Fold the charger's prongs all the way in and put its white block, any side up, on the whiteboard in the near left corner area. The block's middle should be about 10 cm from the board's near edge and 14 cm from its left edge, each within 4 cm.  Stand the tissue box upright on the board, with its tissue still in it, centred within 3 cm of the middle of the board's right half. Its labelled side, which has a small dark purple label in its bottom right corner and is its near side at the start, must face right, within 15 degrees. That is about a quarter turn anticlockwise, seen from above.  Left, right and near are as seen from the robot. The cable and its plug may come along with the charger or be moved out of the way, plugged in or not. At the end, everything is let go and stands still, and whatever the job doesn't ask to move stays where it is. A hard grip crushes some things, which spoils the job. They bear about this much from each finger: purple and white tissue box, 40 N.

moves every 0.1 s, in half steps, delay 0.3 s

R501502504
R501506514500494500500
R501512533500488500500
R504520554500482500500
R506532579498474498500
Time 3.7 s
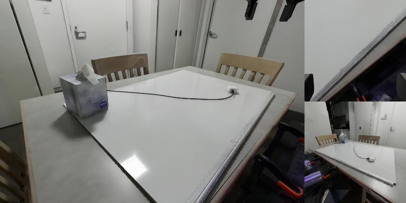C527 R572491361500600503600500500085

R511542600498466498500
R517554619498460498500
R523566636498452498500
R532578649498448498500
R540590657498442498500
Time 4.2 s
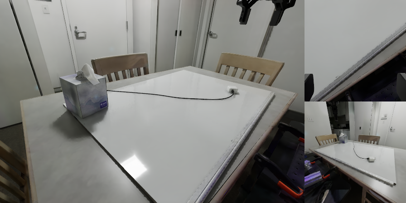C527 R573494370500600503599499510085

R552600663498440498500
R560612665498436498500
R570620662498436498500
R579628658498434500500
R586634651498434500500
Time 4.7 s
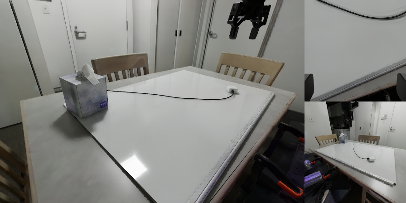C527 R577506392501600502593499537085

R592638641498436500500
R593640628498438500500
R594638614498442500500
R593634600498444500500
R587626585498450500500
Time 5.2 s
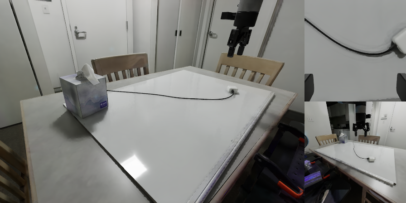C527 R589524416500600501575499566085

R580614570498454500500
R568600556498462500500
R557582542498470500500
R542560529498478500500
R526540517498486500500
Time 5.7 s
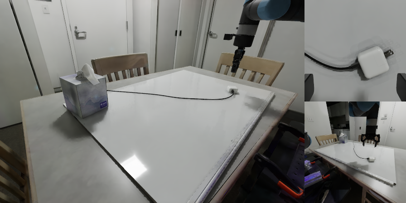C527 R602543431500600501553499585085

R514524509498492500500
R507514505
R504508501
R502506500
R502506500
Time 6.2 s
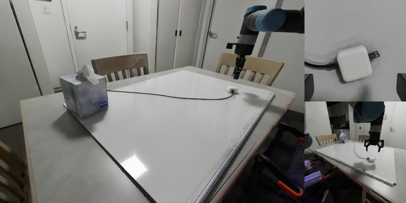C527 R608551435500600500544500590085

R502504498
hold
hold
hold
hold
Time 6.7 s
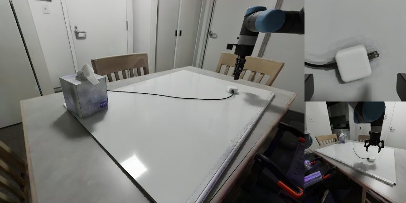C527 R608552436500600500543500590085

R494512501
R491522504
R485532507500502500500
R484538510
R482540510
R485532507
R487530505
R491528504
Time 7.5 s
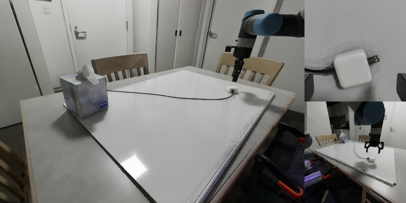C527 R607556436500600500544500590085

R493528504
R494528501
R494528501500502500500
R494526501
R496520499
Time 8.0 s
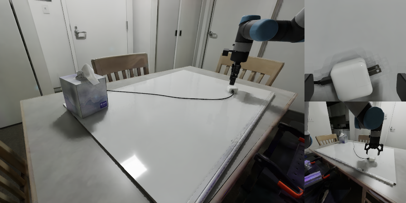C527 R606560437500600500544500590085

R496518499
R496516499
R498516498
R498516498
R498516498
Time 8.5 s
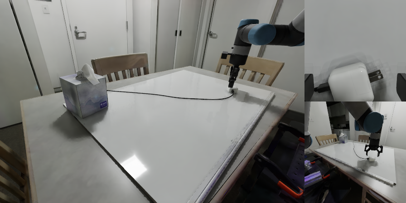C527 R606564438500600500545500589085

R498514498
R498512498
R498512498
R498510498
R498510500
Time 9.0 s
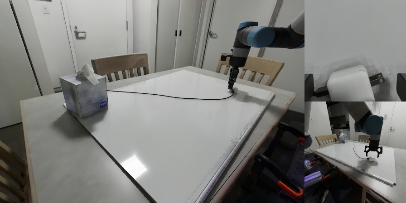C527 R606566438500600500545500589085

R498510500
R498508500
R498508498
R498508498
R498508498
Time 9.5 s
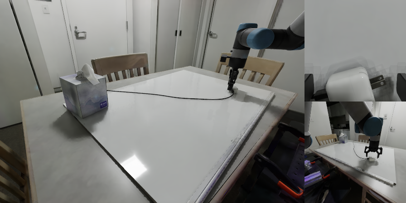C527 R606567438500600500545500589085

R498508498
R498506498500500500463
R498504498500500500463
R498502498500500500463
hold
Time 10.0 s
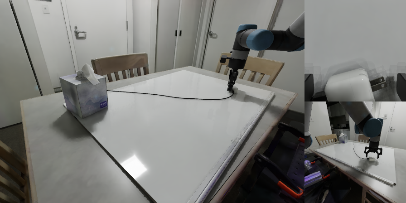C527 R606569438500600500545500589085

R498500498500500500471
R498500500500500500486
R498496498500500500491
R498496498
R498496498
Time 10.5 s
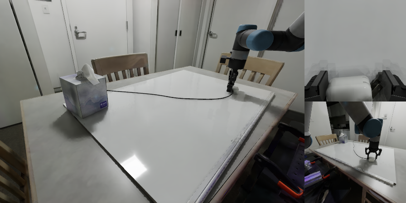C527 R606569438500600500545500589052

R498496498
R500496500
R500494500
R500494500
R500494500
R500496500500500500493
R500496500500500500493
R500496500500500500478
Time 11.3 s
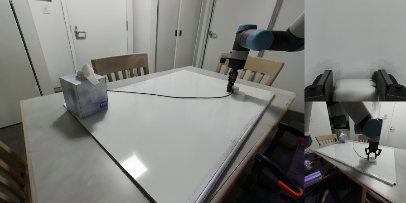C527 R605569437500600500545500589048

R500496500500500500478
R500498500500500500482
R500500502500500500484
R500500502500500500484
R500500502500500500484
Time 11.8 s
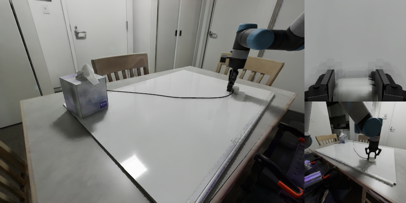C527 R605568437500600500545500589042

R502472502
R504446501
R522404499500516500490
R540372495500530500490
R558348493500542500490
R572332490500552500490
R557368491500542500490
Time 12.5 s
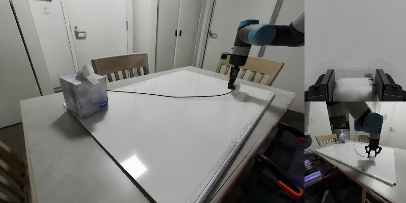C527 R606562437500600500546500589042

R561364490500544500490
R565360489500546500490
R571346488500550500490
R577332487500554498490
R561368490500542498490
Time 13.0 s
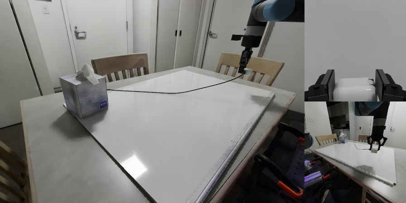C527 R615541436500600500565500576042

R563364490500544498490
R567358489502546500490
R573344487502550500490
R579332486502556500490
R563368490500544500490
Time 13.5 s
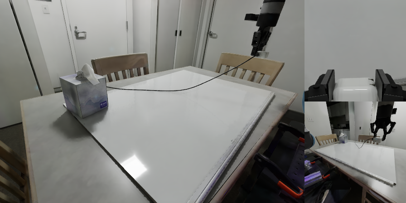C527 R624519434500600499581500558042

R563364490500544500490
R565360489500546500490
R551388490500536500490
R537418493500526500490
R523452495500516500490
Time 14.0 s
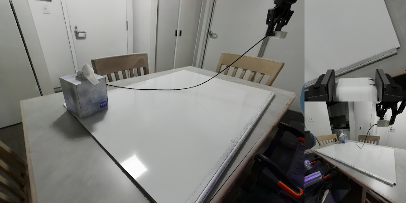C527 R634497432500600500593500536042

R514474499500508500490
R508488500
R506494501
R504496501
hold
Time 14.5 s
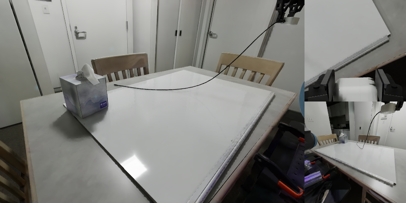C527 R639486431500600499597500524042

hold
hold
hold
hold
hold
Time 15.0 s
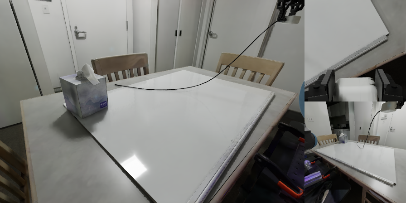C527 R640485431500600499597500523042

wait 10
R494504501
R482508502500502500490
R462518503500504500490
R435528505500508500490
R407540505500510500490
R378552503500514500490
R352564497500518500490
R325574489500520500490
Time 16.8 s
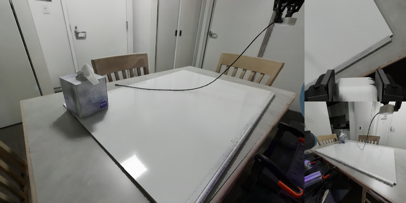C527 R636487432500600499598500522042

R304584477500522500490
R286592461500524500490
R272598444500526500490
R322578450500522500490
R315582436500522500490
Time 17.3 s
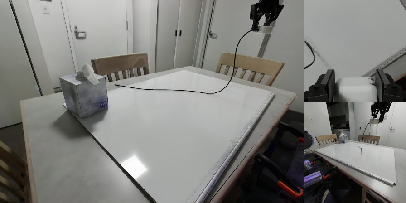C527 R613497431500600499599500513042

R309586417500524500490
R288598390500528500490
R331578407500522500490
R326584386500524500490
R326588366500526500490
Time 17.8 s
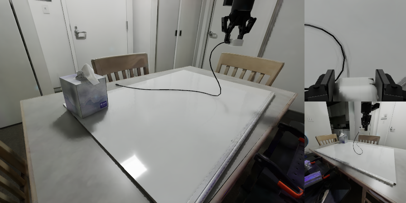C527 R583510422500600500600500501042

R315596337500528500490
R356578365500522500490
R358580346500524500490
R367582329500526500490
R367590305500528500490
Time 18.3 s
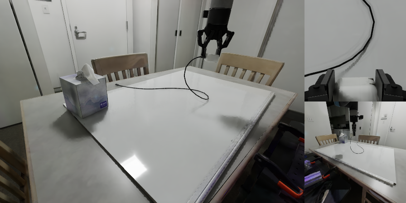C527 R555523404500600500599500488042

R398570341500522500490
R407572328500522500490
R418572320500522500490
R425574306500524500490
R435576295500526500490
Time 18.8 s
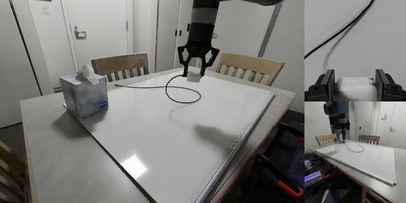C527 R535535379500600500597500475042

R450572298500526500490
R465566309500524500490
R478560324500522500490
R488552347500518500490
R495542370500516500490
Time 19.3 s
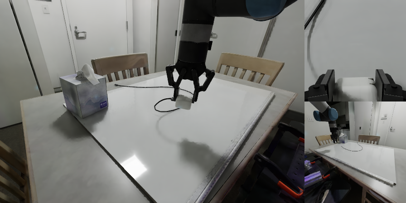C527 R524546350500600500593500464042

R499534398500512500490
R501524426500510500490
R502514454500506500490
R500508475
R501504487
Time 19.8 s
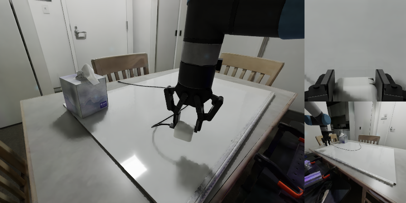C527 R522553328500600500589500455042

R501502494
hold
hold
hold
hold
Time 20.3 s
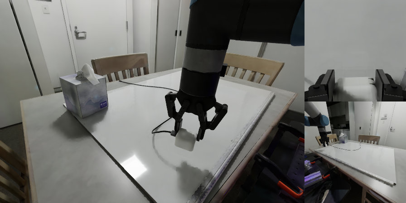C527 R522555324500600500589500454042

R498508502500514500490
R498514502500528500490
R498522502500542500490
R500526502500550500490
R500530500500554498490
R500530500500554498490
R500524500500544498490
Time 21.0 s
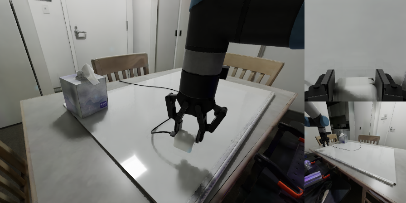C527 R522556323500600500584500445042

R500522502502540500490
R500520502502538500490
R500520502502536500490
R500516502500528500490
R502516502500526500490
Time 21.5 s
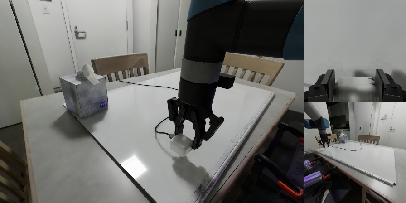C527 R522560323500600500567500426042

R502514502500524500490
R502514502500524500490
R500514502500524500490
R500512502500522500490
R500510502500516500490
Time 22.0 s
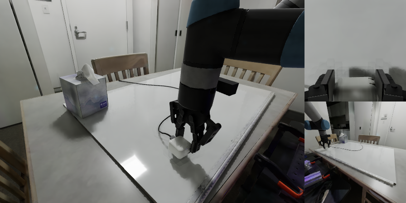C527 R522563323500600500555500416042

R500510502500510498490
R500508502500506498490
R500508502
R500508502
R498508502
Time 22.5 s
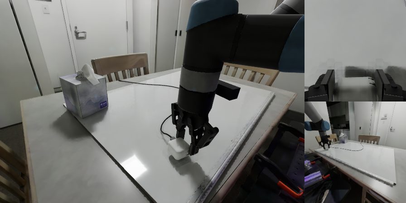C527 R522564323500600500546500411042

R498508502
R498508502
R500508502
R500508502
R500508502
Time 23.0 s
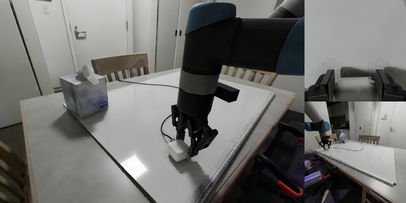C527 R522566323501600500545499411042

R500508502
R500508502
R500506502500500500518
R500504502500500500518
R500502502500500500518
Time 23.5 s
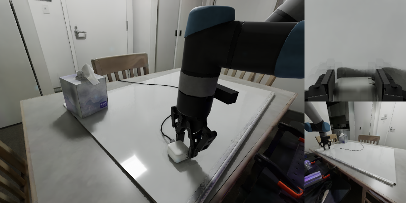C527 R522567323500600500545500411042

R502502502500500500518
R502502502500500500516
hold
hold
hold
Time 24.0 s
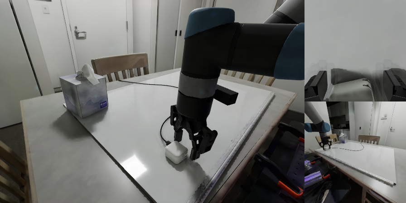C527 R522567323500600500545500411059

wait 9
R498474500500500500510
R498448498502500500510
R498414498502500502516
R498386498502500502516
R498364500502500502516
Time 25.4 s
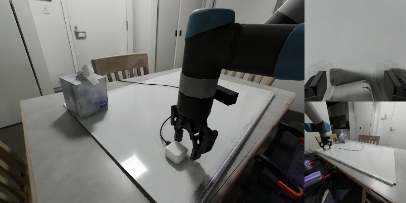C527 R522567324501600500545499411060

R498348500500500502511
R500338500500500500512
R500334500500500500510
R500370500500500500507
R500410500500500502505
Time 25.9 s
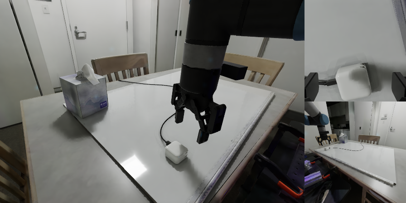C527 R522551323500600500545500411077

R500446500
R500470500
R498484500
R498490500
R498492502
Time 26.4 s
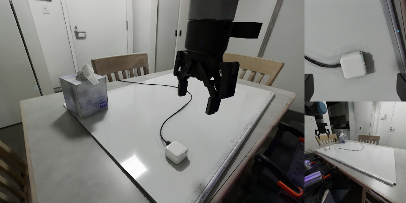C527 R522534323500600500545500411085

R498496502
hold
hold
hold
hold
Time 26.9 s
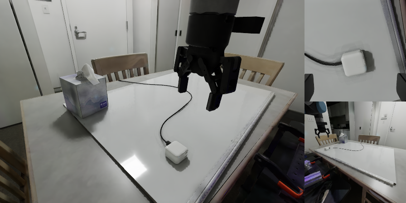C527 R522532323500600500545500411085

R497500503
R482492510500504500500
R461482525500510500500
R434470542500518500500
R405460561500526500500
R380450577500534500500
R355444593500540500500
R335440605500548500500
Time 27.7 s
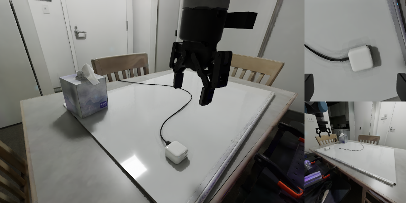C527 R518530326499600500542501409085

R320440617500552500500
R309442626500556500500
R302450631500560500500
R301458634500562502500
R303468633500564502500
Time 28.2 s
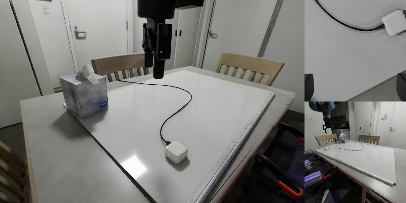C527 R495521340499600501522501402085

R308480630500566502500
R315492624500566502500
R328502617500564502500
R343512610498562502500
R359520600498560500500
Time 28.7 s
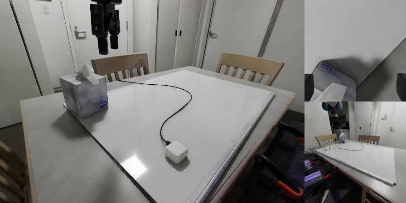C527 R465514360497600502490501401085

R375528588498556500500
R392532576498550500500
R410534564498544500500
R428534551498538500500
R445532539500530500500
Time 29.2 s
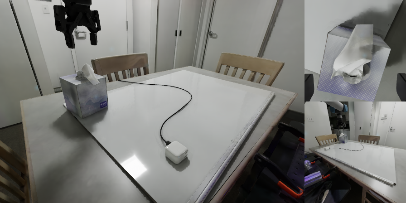C527 R442514376497600502459501409085

R461526527500522500500
R477522517500514500500
R488516509500508500500
R495514505
R498512502
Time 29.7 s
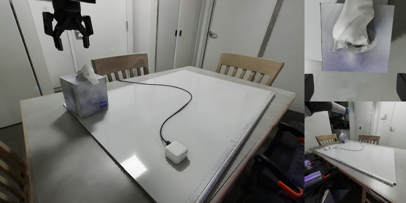C527 R431517384496600503443500418085

R498510500
R498508500
R500506500
hold
hold
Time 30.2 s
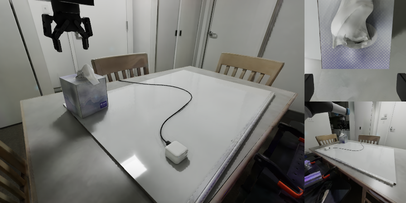C527 R430519385496600503441500419085

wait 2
R495508503500500500494
R488518509500500500494
R482526512500500502494
R477532516
R475534518503500503500
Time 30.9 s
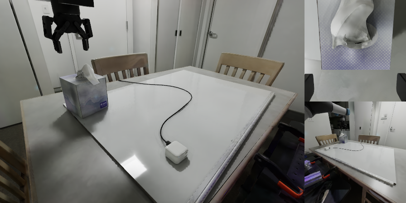C527 R430520385496600503440500420085

R473536518
R474536520
R477532517503500503500
R477532517503502503492
R479534517503502503492
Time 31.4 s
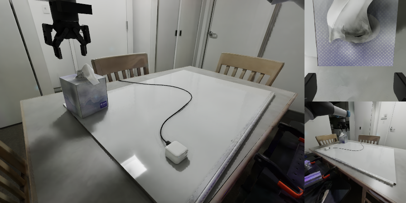C527 R427525387496600503440500420079

R477536517503502503492
R477538517
R477538517
R477540517
R479538517
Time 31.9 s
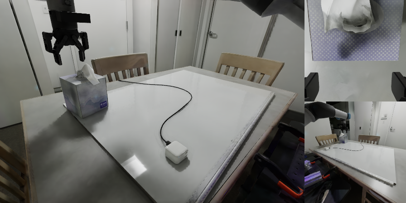C527 R423530389494600505440500420073

R485540514500500500484
R490542509500500500484
R495544505498500498484
R498546502
R500548502497500497492
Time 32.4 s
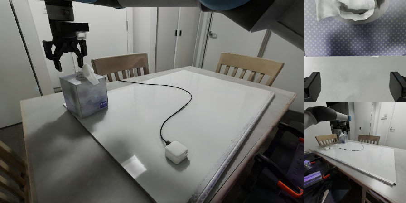C527 R420536392494600505440500420071

R502542500
R509536494497500497500
R518528488
R521520477497492497500
R521508468498484498500
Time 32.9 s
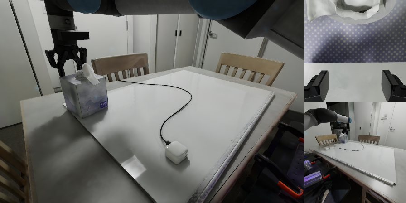C527 R420543392495600504440500420055

R520498463498476498500
R519494457498472500500
R518490455500468500500
R520490452500466500500
R520488452500466500500
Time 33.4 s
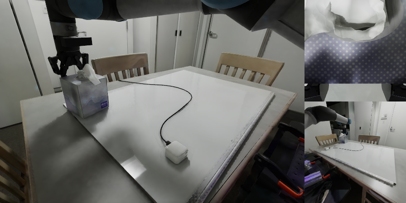C527 R423547389497600503444500417056

R520488452500466500500
R520488454500466500500
R523488456500466500500
R525488455500466500500
R525488455498466500500
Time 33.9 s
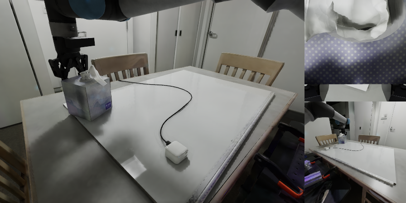C527 R426547382497600502459500409056

R527488457498466500500
R528488459498466502500
R530488460500466502500
R530488462500468502500
R533488464500468500500
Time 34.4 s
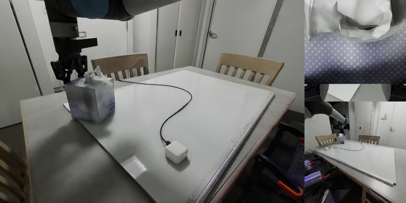C527 R430547376498600501475500403056

R533488464500466500500
R535490465500466500500
R535490465500466500500
R536490467500466500500
R538490469500466500500
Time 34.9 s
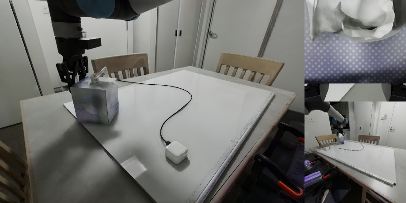C527 R435547371498600500492500400056

R538490471500466500500
R538490471500468500500
R541488474500468502500
R542488476500468502500
R545490480500468502500
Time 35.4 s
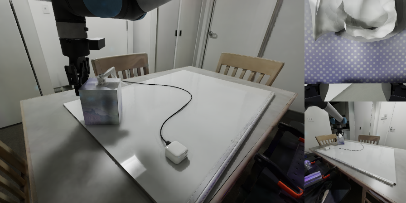C527 R441547366499600500510500400056

R545490481500468500500
R536490486500474500500
R537490490500476500500
R539490493500476500500
R544490494500476500500
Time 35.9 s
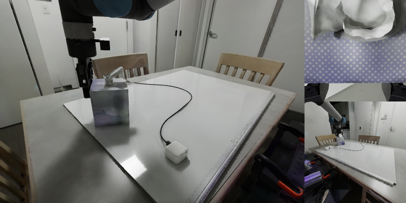C527 R448547363499600499526500403056

R546490496500474500500
R546490496500474500500
R547490499500476500500
R548490503500478502500
R547490508500480502500
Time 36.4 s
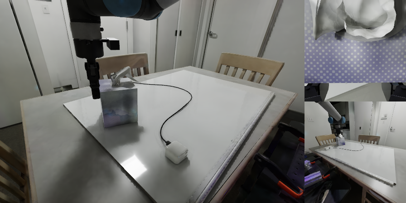C527 R454547361500600499538499408056

R547490510502480502500
R547492510502480500500
R549492509502480500500
R550492511502482500500
R539492510500486500500
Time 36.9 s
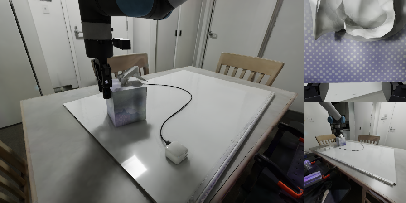C527 R461547362500600499549499413056

R538492512500488500500
R537492516500490500500
R537490520500492502500
R540490522500492502500
R542490523502492502500
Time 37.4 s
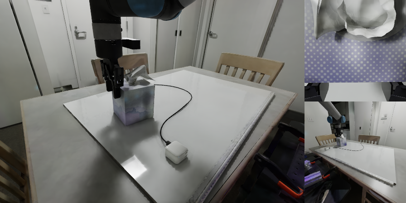C527 R467547363501600499556499417056

R543492525502492502500
R543492525502492500500
R540492522500492500500
R538492524500494500500
R539492526
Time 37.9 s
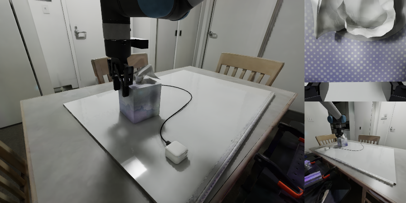C527 R473547366501600500560499420056

R539492528
R540492530500496502500
R540492530
R540492530
R540492530
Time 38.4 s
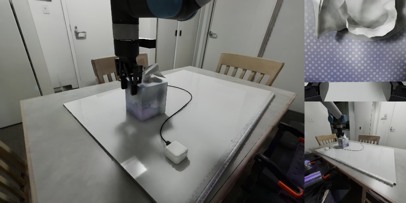C527 R479547370501600499562499421056

R535492527
R535492529
R535492529
R536492531
R536492531
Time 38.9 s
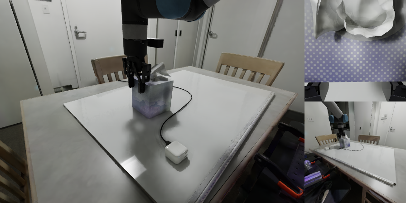C527 R485547374501600499563499422056

R536492533
R538492532
R538492532
R533492529
R533492529
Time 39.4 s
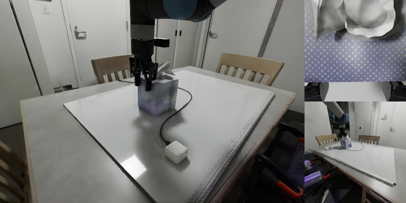C527 R491547378501600499563499422056

R533492529
R536492531
R536492533
R538492532
R538492532
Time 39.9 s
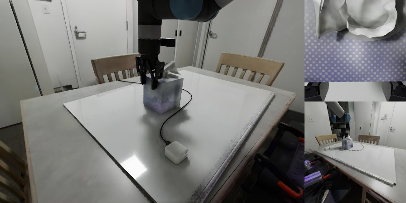C527 R496546383501600499563499422056

R538492532
R533492529
R533492529
R533492529
R536492531
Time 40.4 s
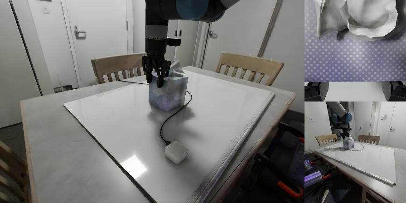C527 R502546387501600499563499422056

R536492533
R538494532
R538494532
R538494532
R533492529
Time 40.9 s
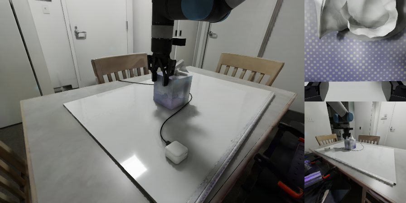C527 R507546392501600499563499422056

R533492527
R531492526
R528492524
R526492523
R523492521
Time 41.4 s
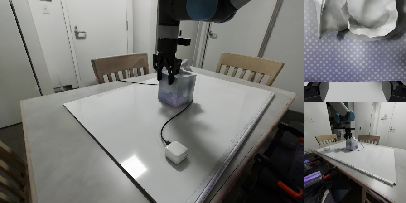C527 R513546396501600499563499422056

R521494518
R518494516
R518494514
R516494515
R513492513
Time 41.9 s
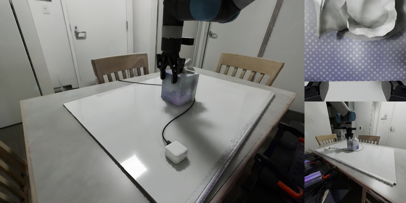C527 R516546399501600499563499422056

R513492511
R510492510
R510492510502502500500
R510494508
R508494508
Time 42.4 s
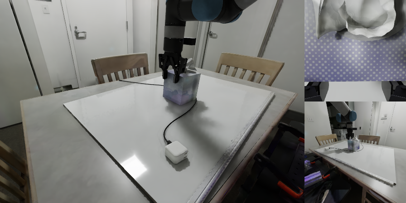C527 R519546401501600499563499422056

R508494508
R508494508
R508494506
R508494506
R508492506
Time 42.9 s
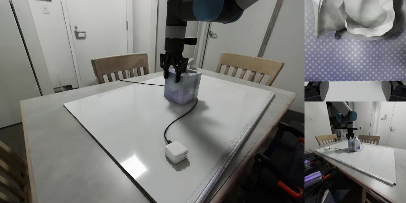C527 R520546402501600500562499422056

R508492506
R508492506
R508492506
R508494506
R506494507
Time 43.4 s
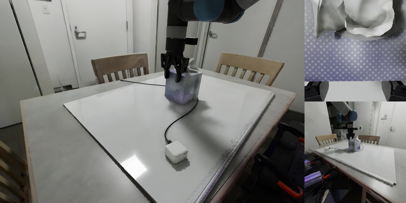C527 R521546403501600500562499422056

R505494505
R503494503
R503494503
R500494502
R500494502
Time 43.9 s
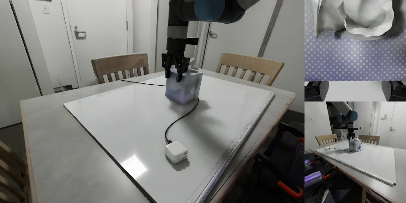C527 R522546404501600500562499422056

R500494502
R500494502
R500496500
hold
hold
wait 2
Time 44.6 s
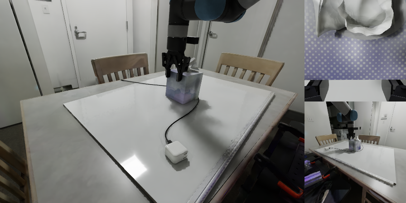C527 R522545404501600500562500422056

hold
R510502506
R520502514498498500500
R529502520498496502500
R536502525
R539502526500494502500
R539502528
R541502528500494502500
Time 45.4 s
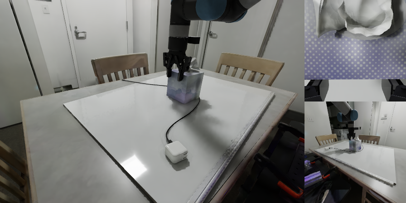C527 R524545406501600500563499422056

R534502525
R534502525
R535500527
R535500529500498500500
R538500530
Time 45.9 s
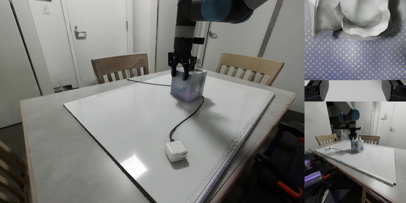C527 R530546409500600500565500424056

R538500530500496500500
R538500532
R538500532
R536500531
R536500531
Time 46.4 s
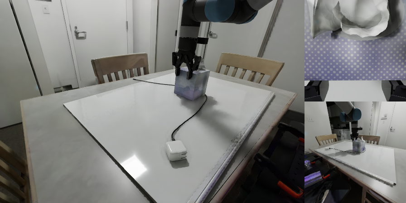C527 R535546414500600500566500425056

R536500531
R536500533
R537502535
R537502535498498500500
R537504535
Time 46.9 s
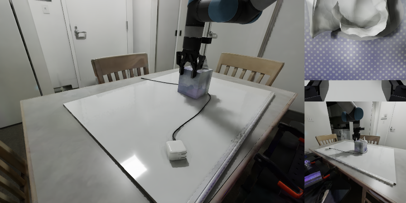C527 R541546418500600500567500425056

R537504535
R534504533
R534504533
R534504533
R534504533
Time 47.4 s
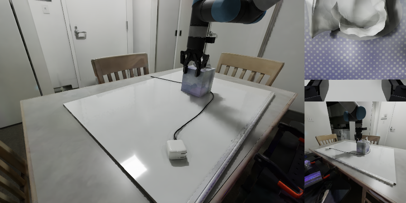C527 R546545423500600500567500426056

R537504535
R537504535
R537504535
R534504533
R532504532
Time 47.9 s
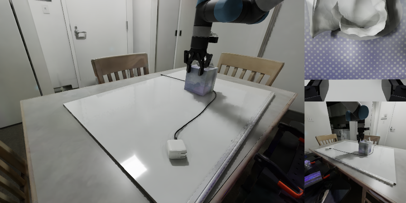C527 R551545427500600500567500426056

R524504525
R522504524
R521506522
R521506522
R521506522
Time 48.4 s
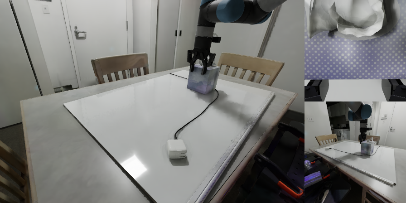C527 R556545432500600500567500426056

R519504520
R519504518
R516504517
R514504515
R513504513
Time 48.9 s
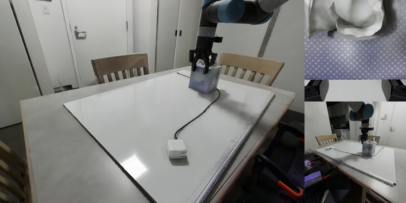C527 R560545435500600500567500426056

R511504514
R511504512
R511504512
R509506510
R509506510
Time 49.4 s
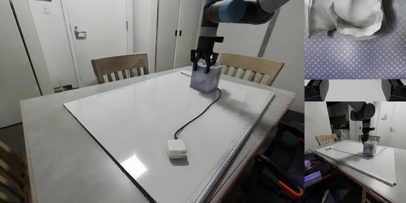C527 R562545437500600500567500426056

R508506508
R506504509
R506504509
R506504509
R506504509
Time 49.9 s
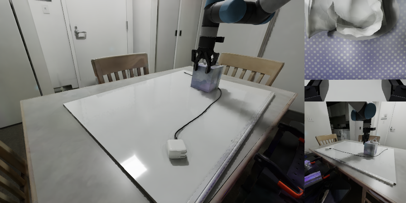C527 R563545438500600500567500426056

R506504507
R506504507
R506504507
R506504507
R506506507
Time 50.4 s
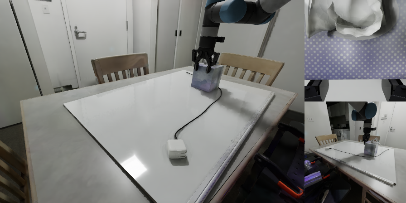C527 R564545439500600500567500426056

R506506507
R503506505
R503504503
R501504504
R500504502
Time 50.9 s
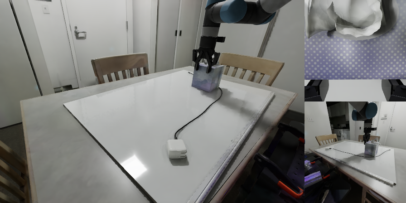C527 R565545440500600500567500426056

R500504502
hold
hold
hold
hold
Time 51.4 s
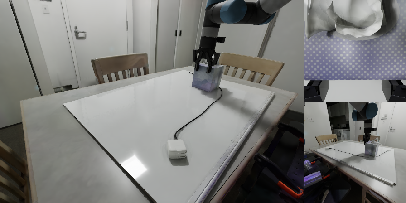C527 R565546440500600499567500426056

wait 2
R492480492
R484462485
R479424482502498500509
R478390483502498500509
R479362482502498500519
R482342484502500500519
R484330485502500500525
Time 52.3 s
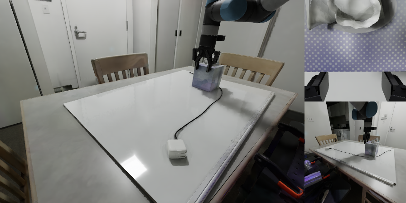C527 R564543439500600499567499426056

R484324485502500500521
R487362489502500500516
R492404492502500500511
R494442493502500500505
R497468497
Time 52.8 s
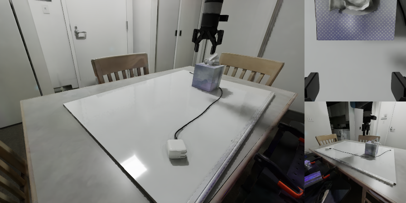C527 R561521437500600499568500426077

R497482497
R500488498
R500490498
R500494498
hold
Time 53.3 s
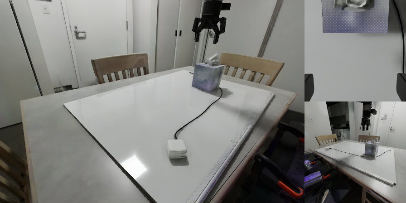C527 R560512436500600499568500426085

hold
hold
hold
hold
hold
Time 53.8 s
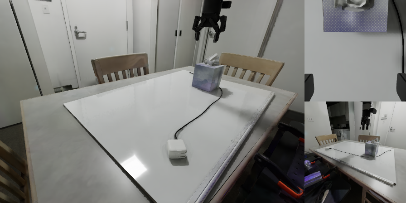C527 R560511436500600500568500426085

hold
hold
hold
hold
hold
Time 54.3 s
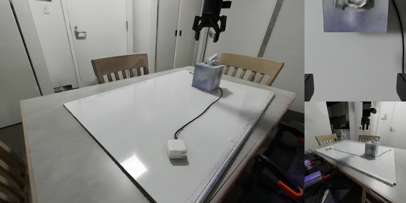C527 R560511436500600500568500426085

hold
hold
hold
hold
hold
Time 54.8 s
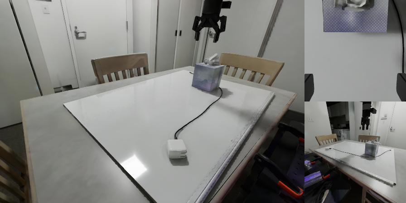C527 R560511436500600500568500426085

done
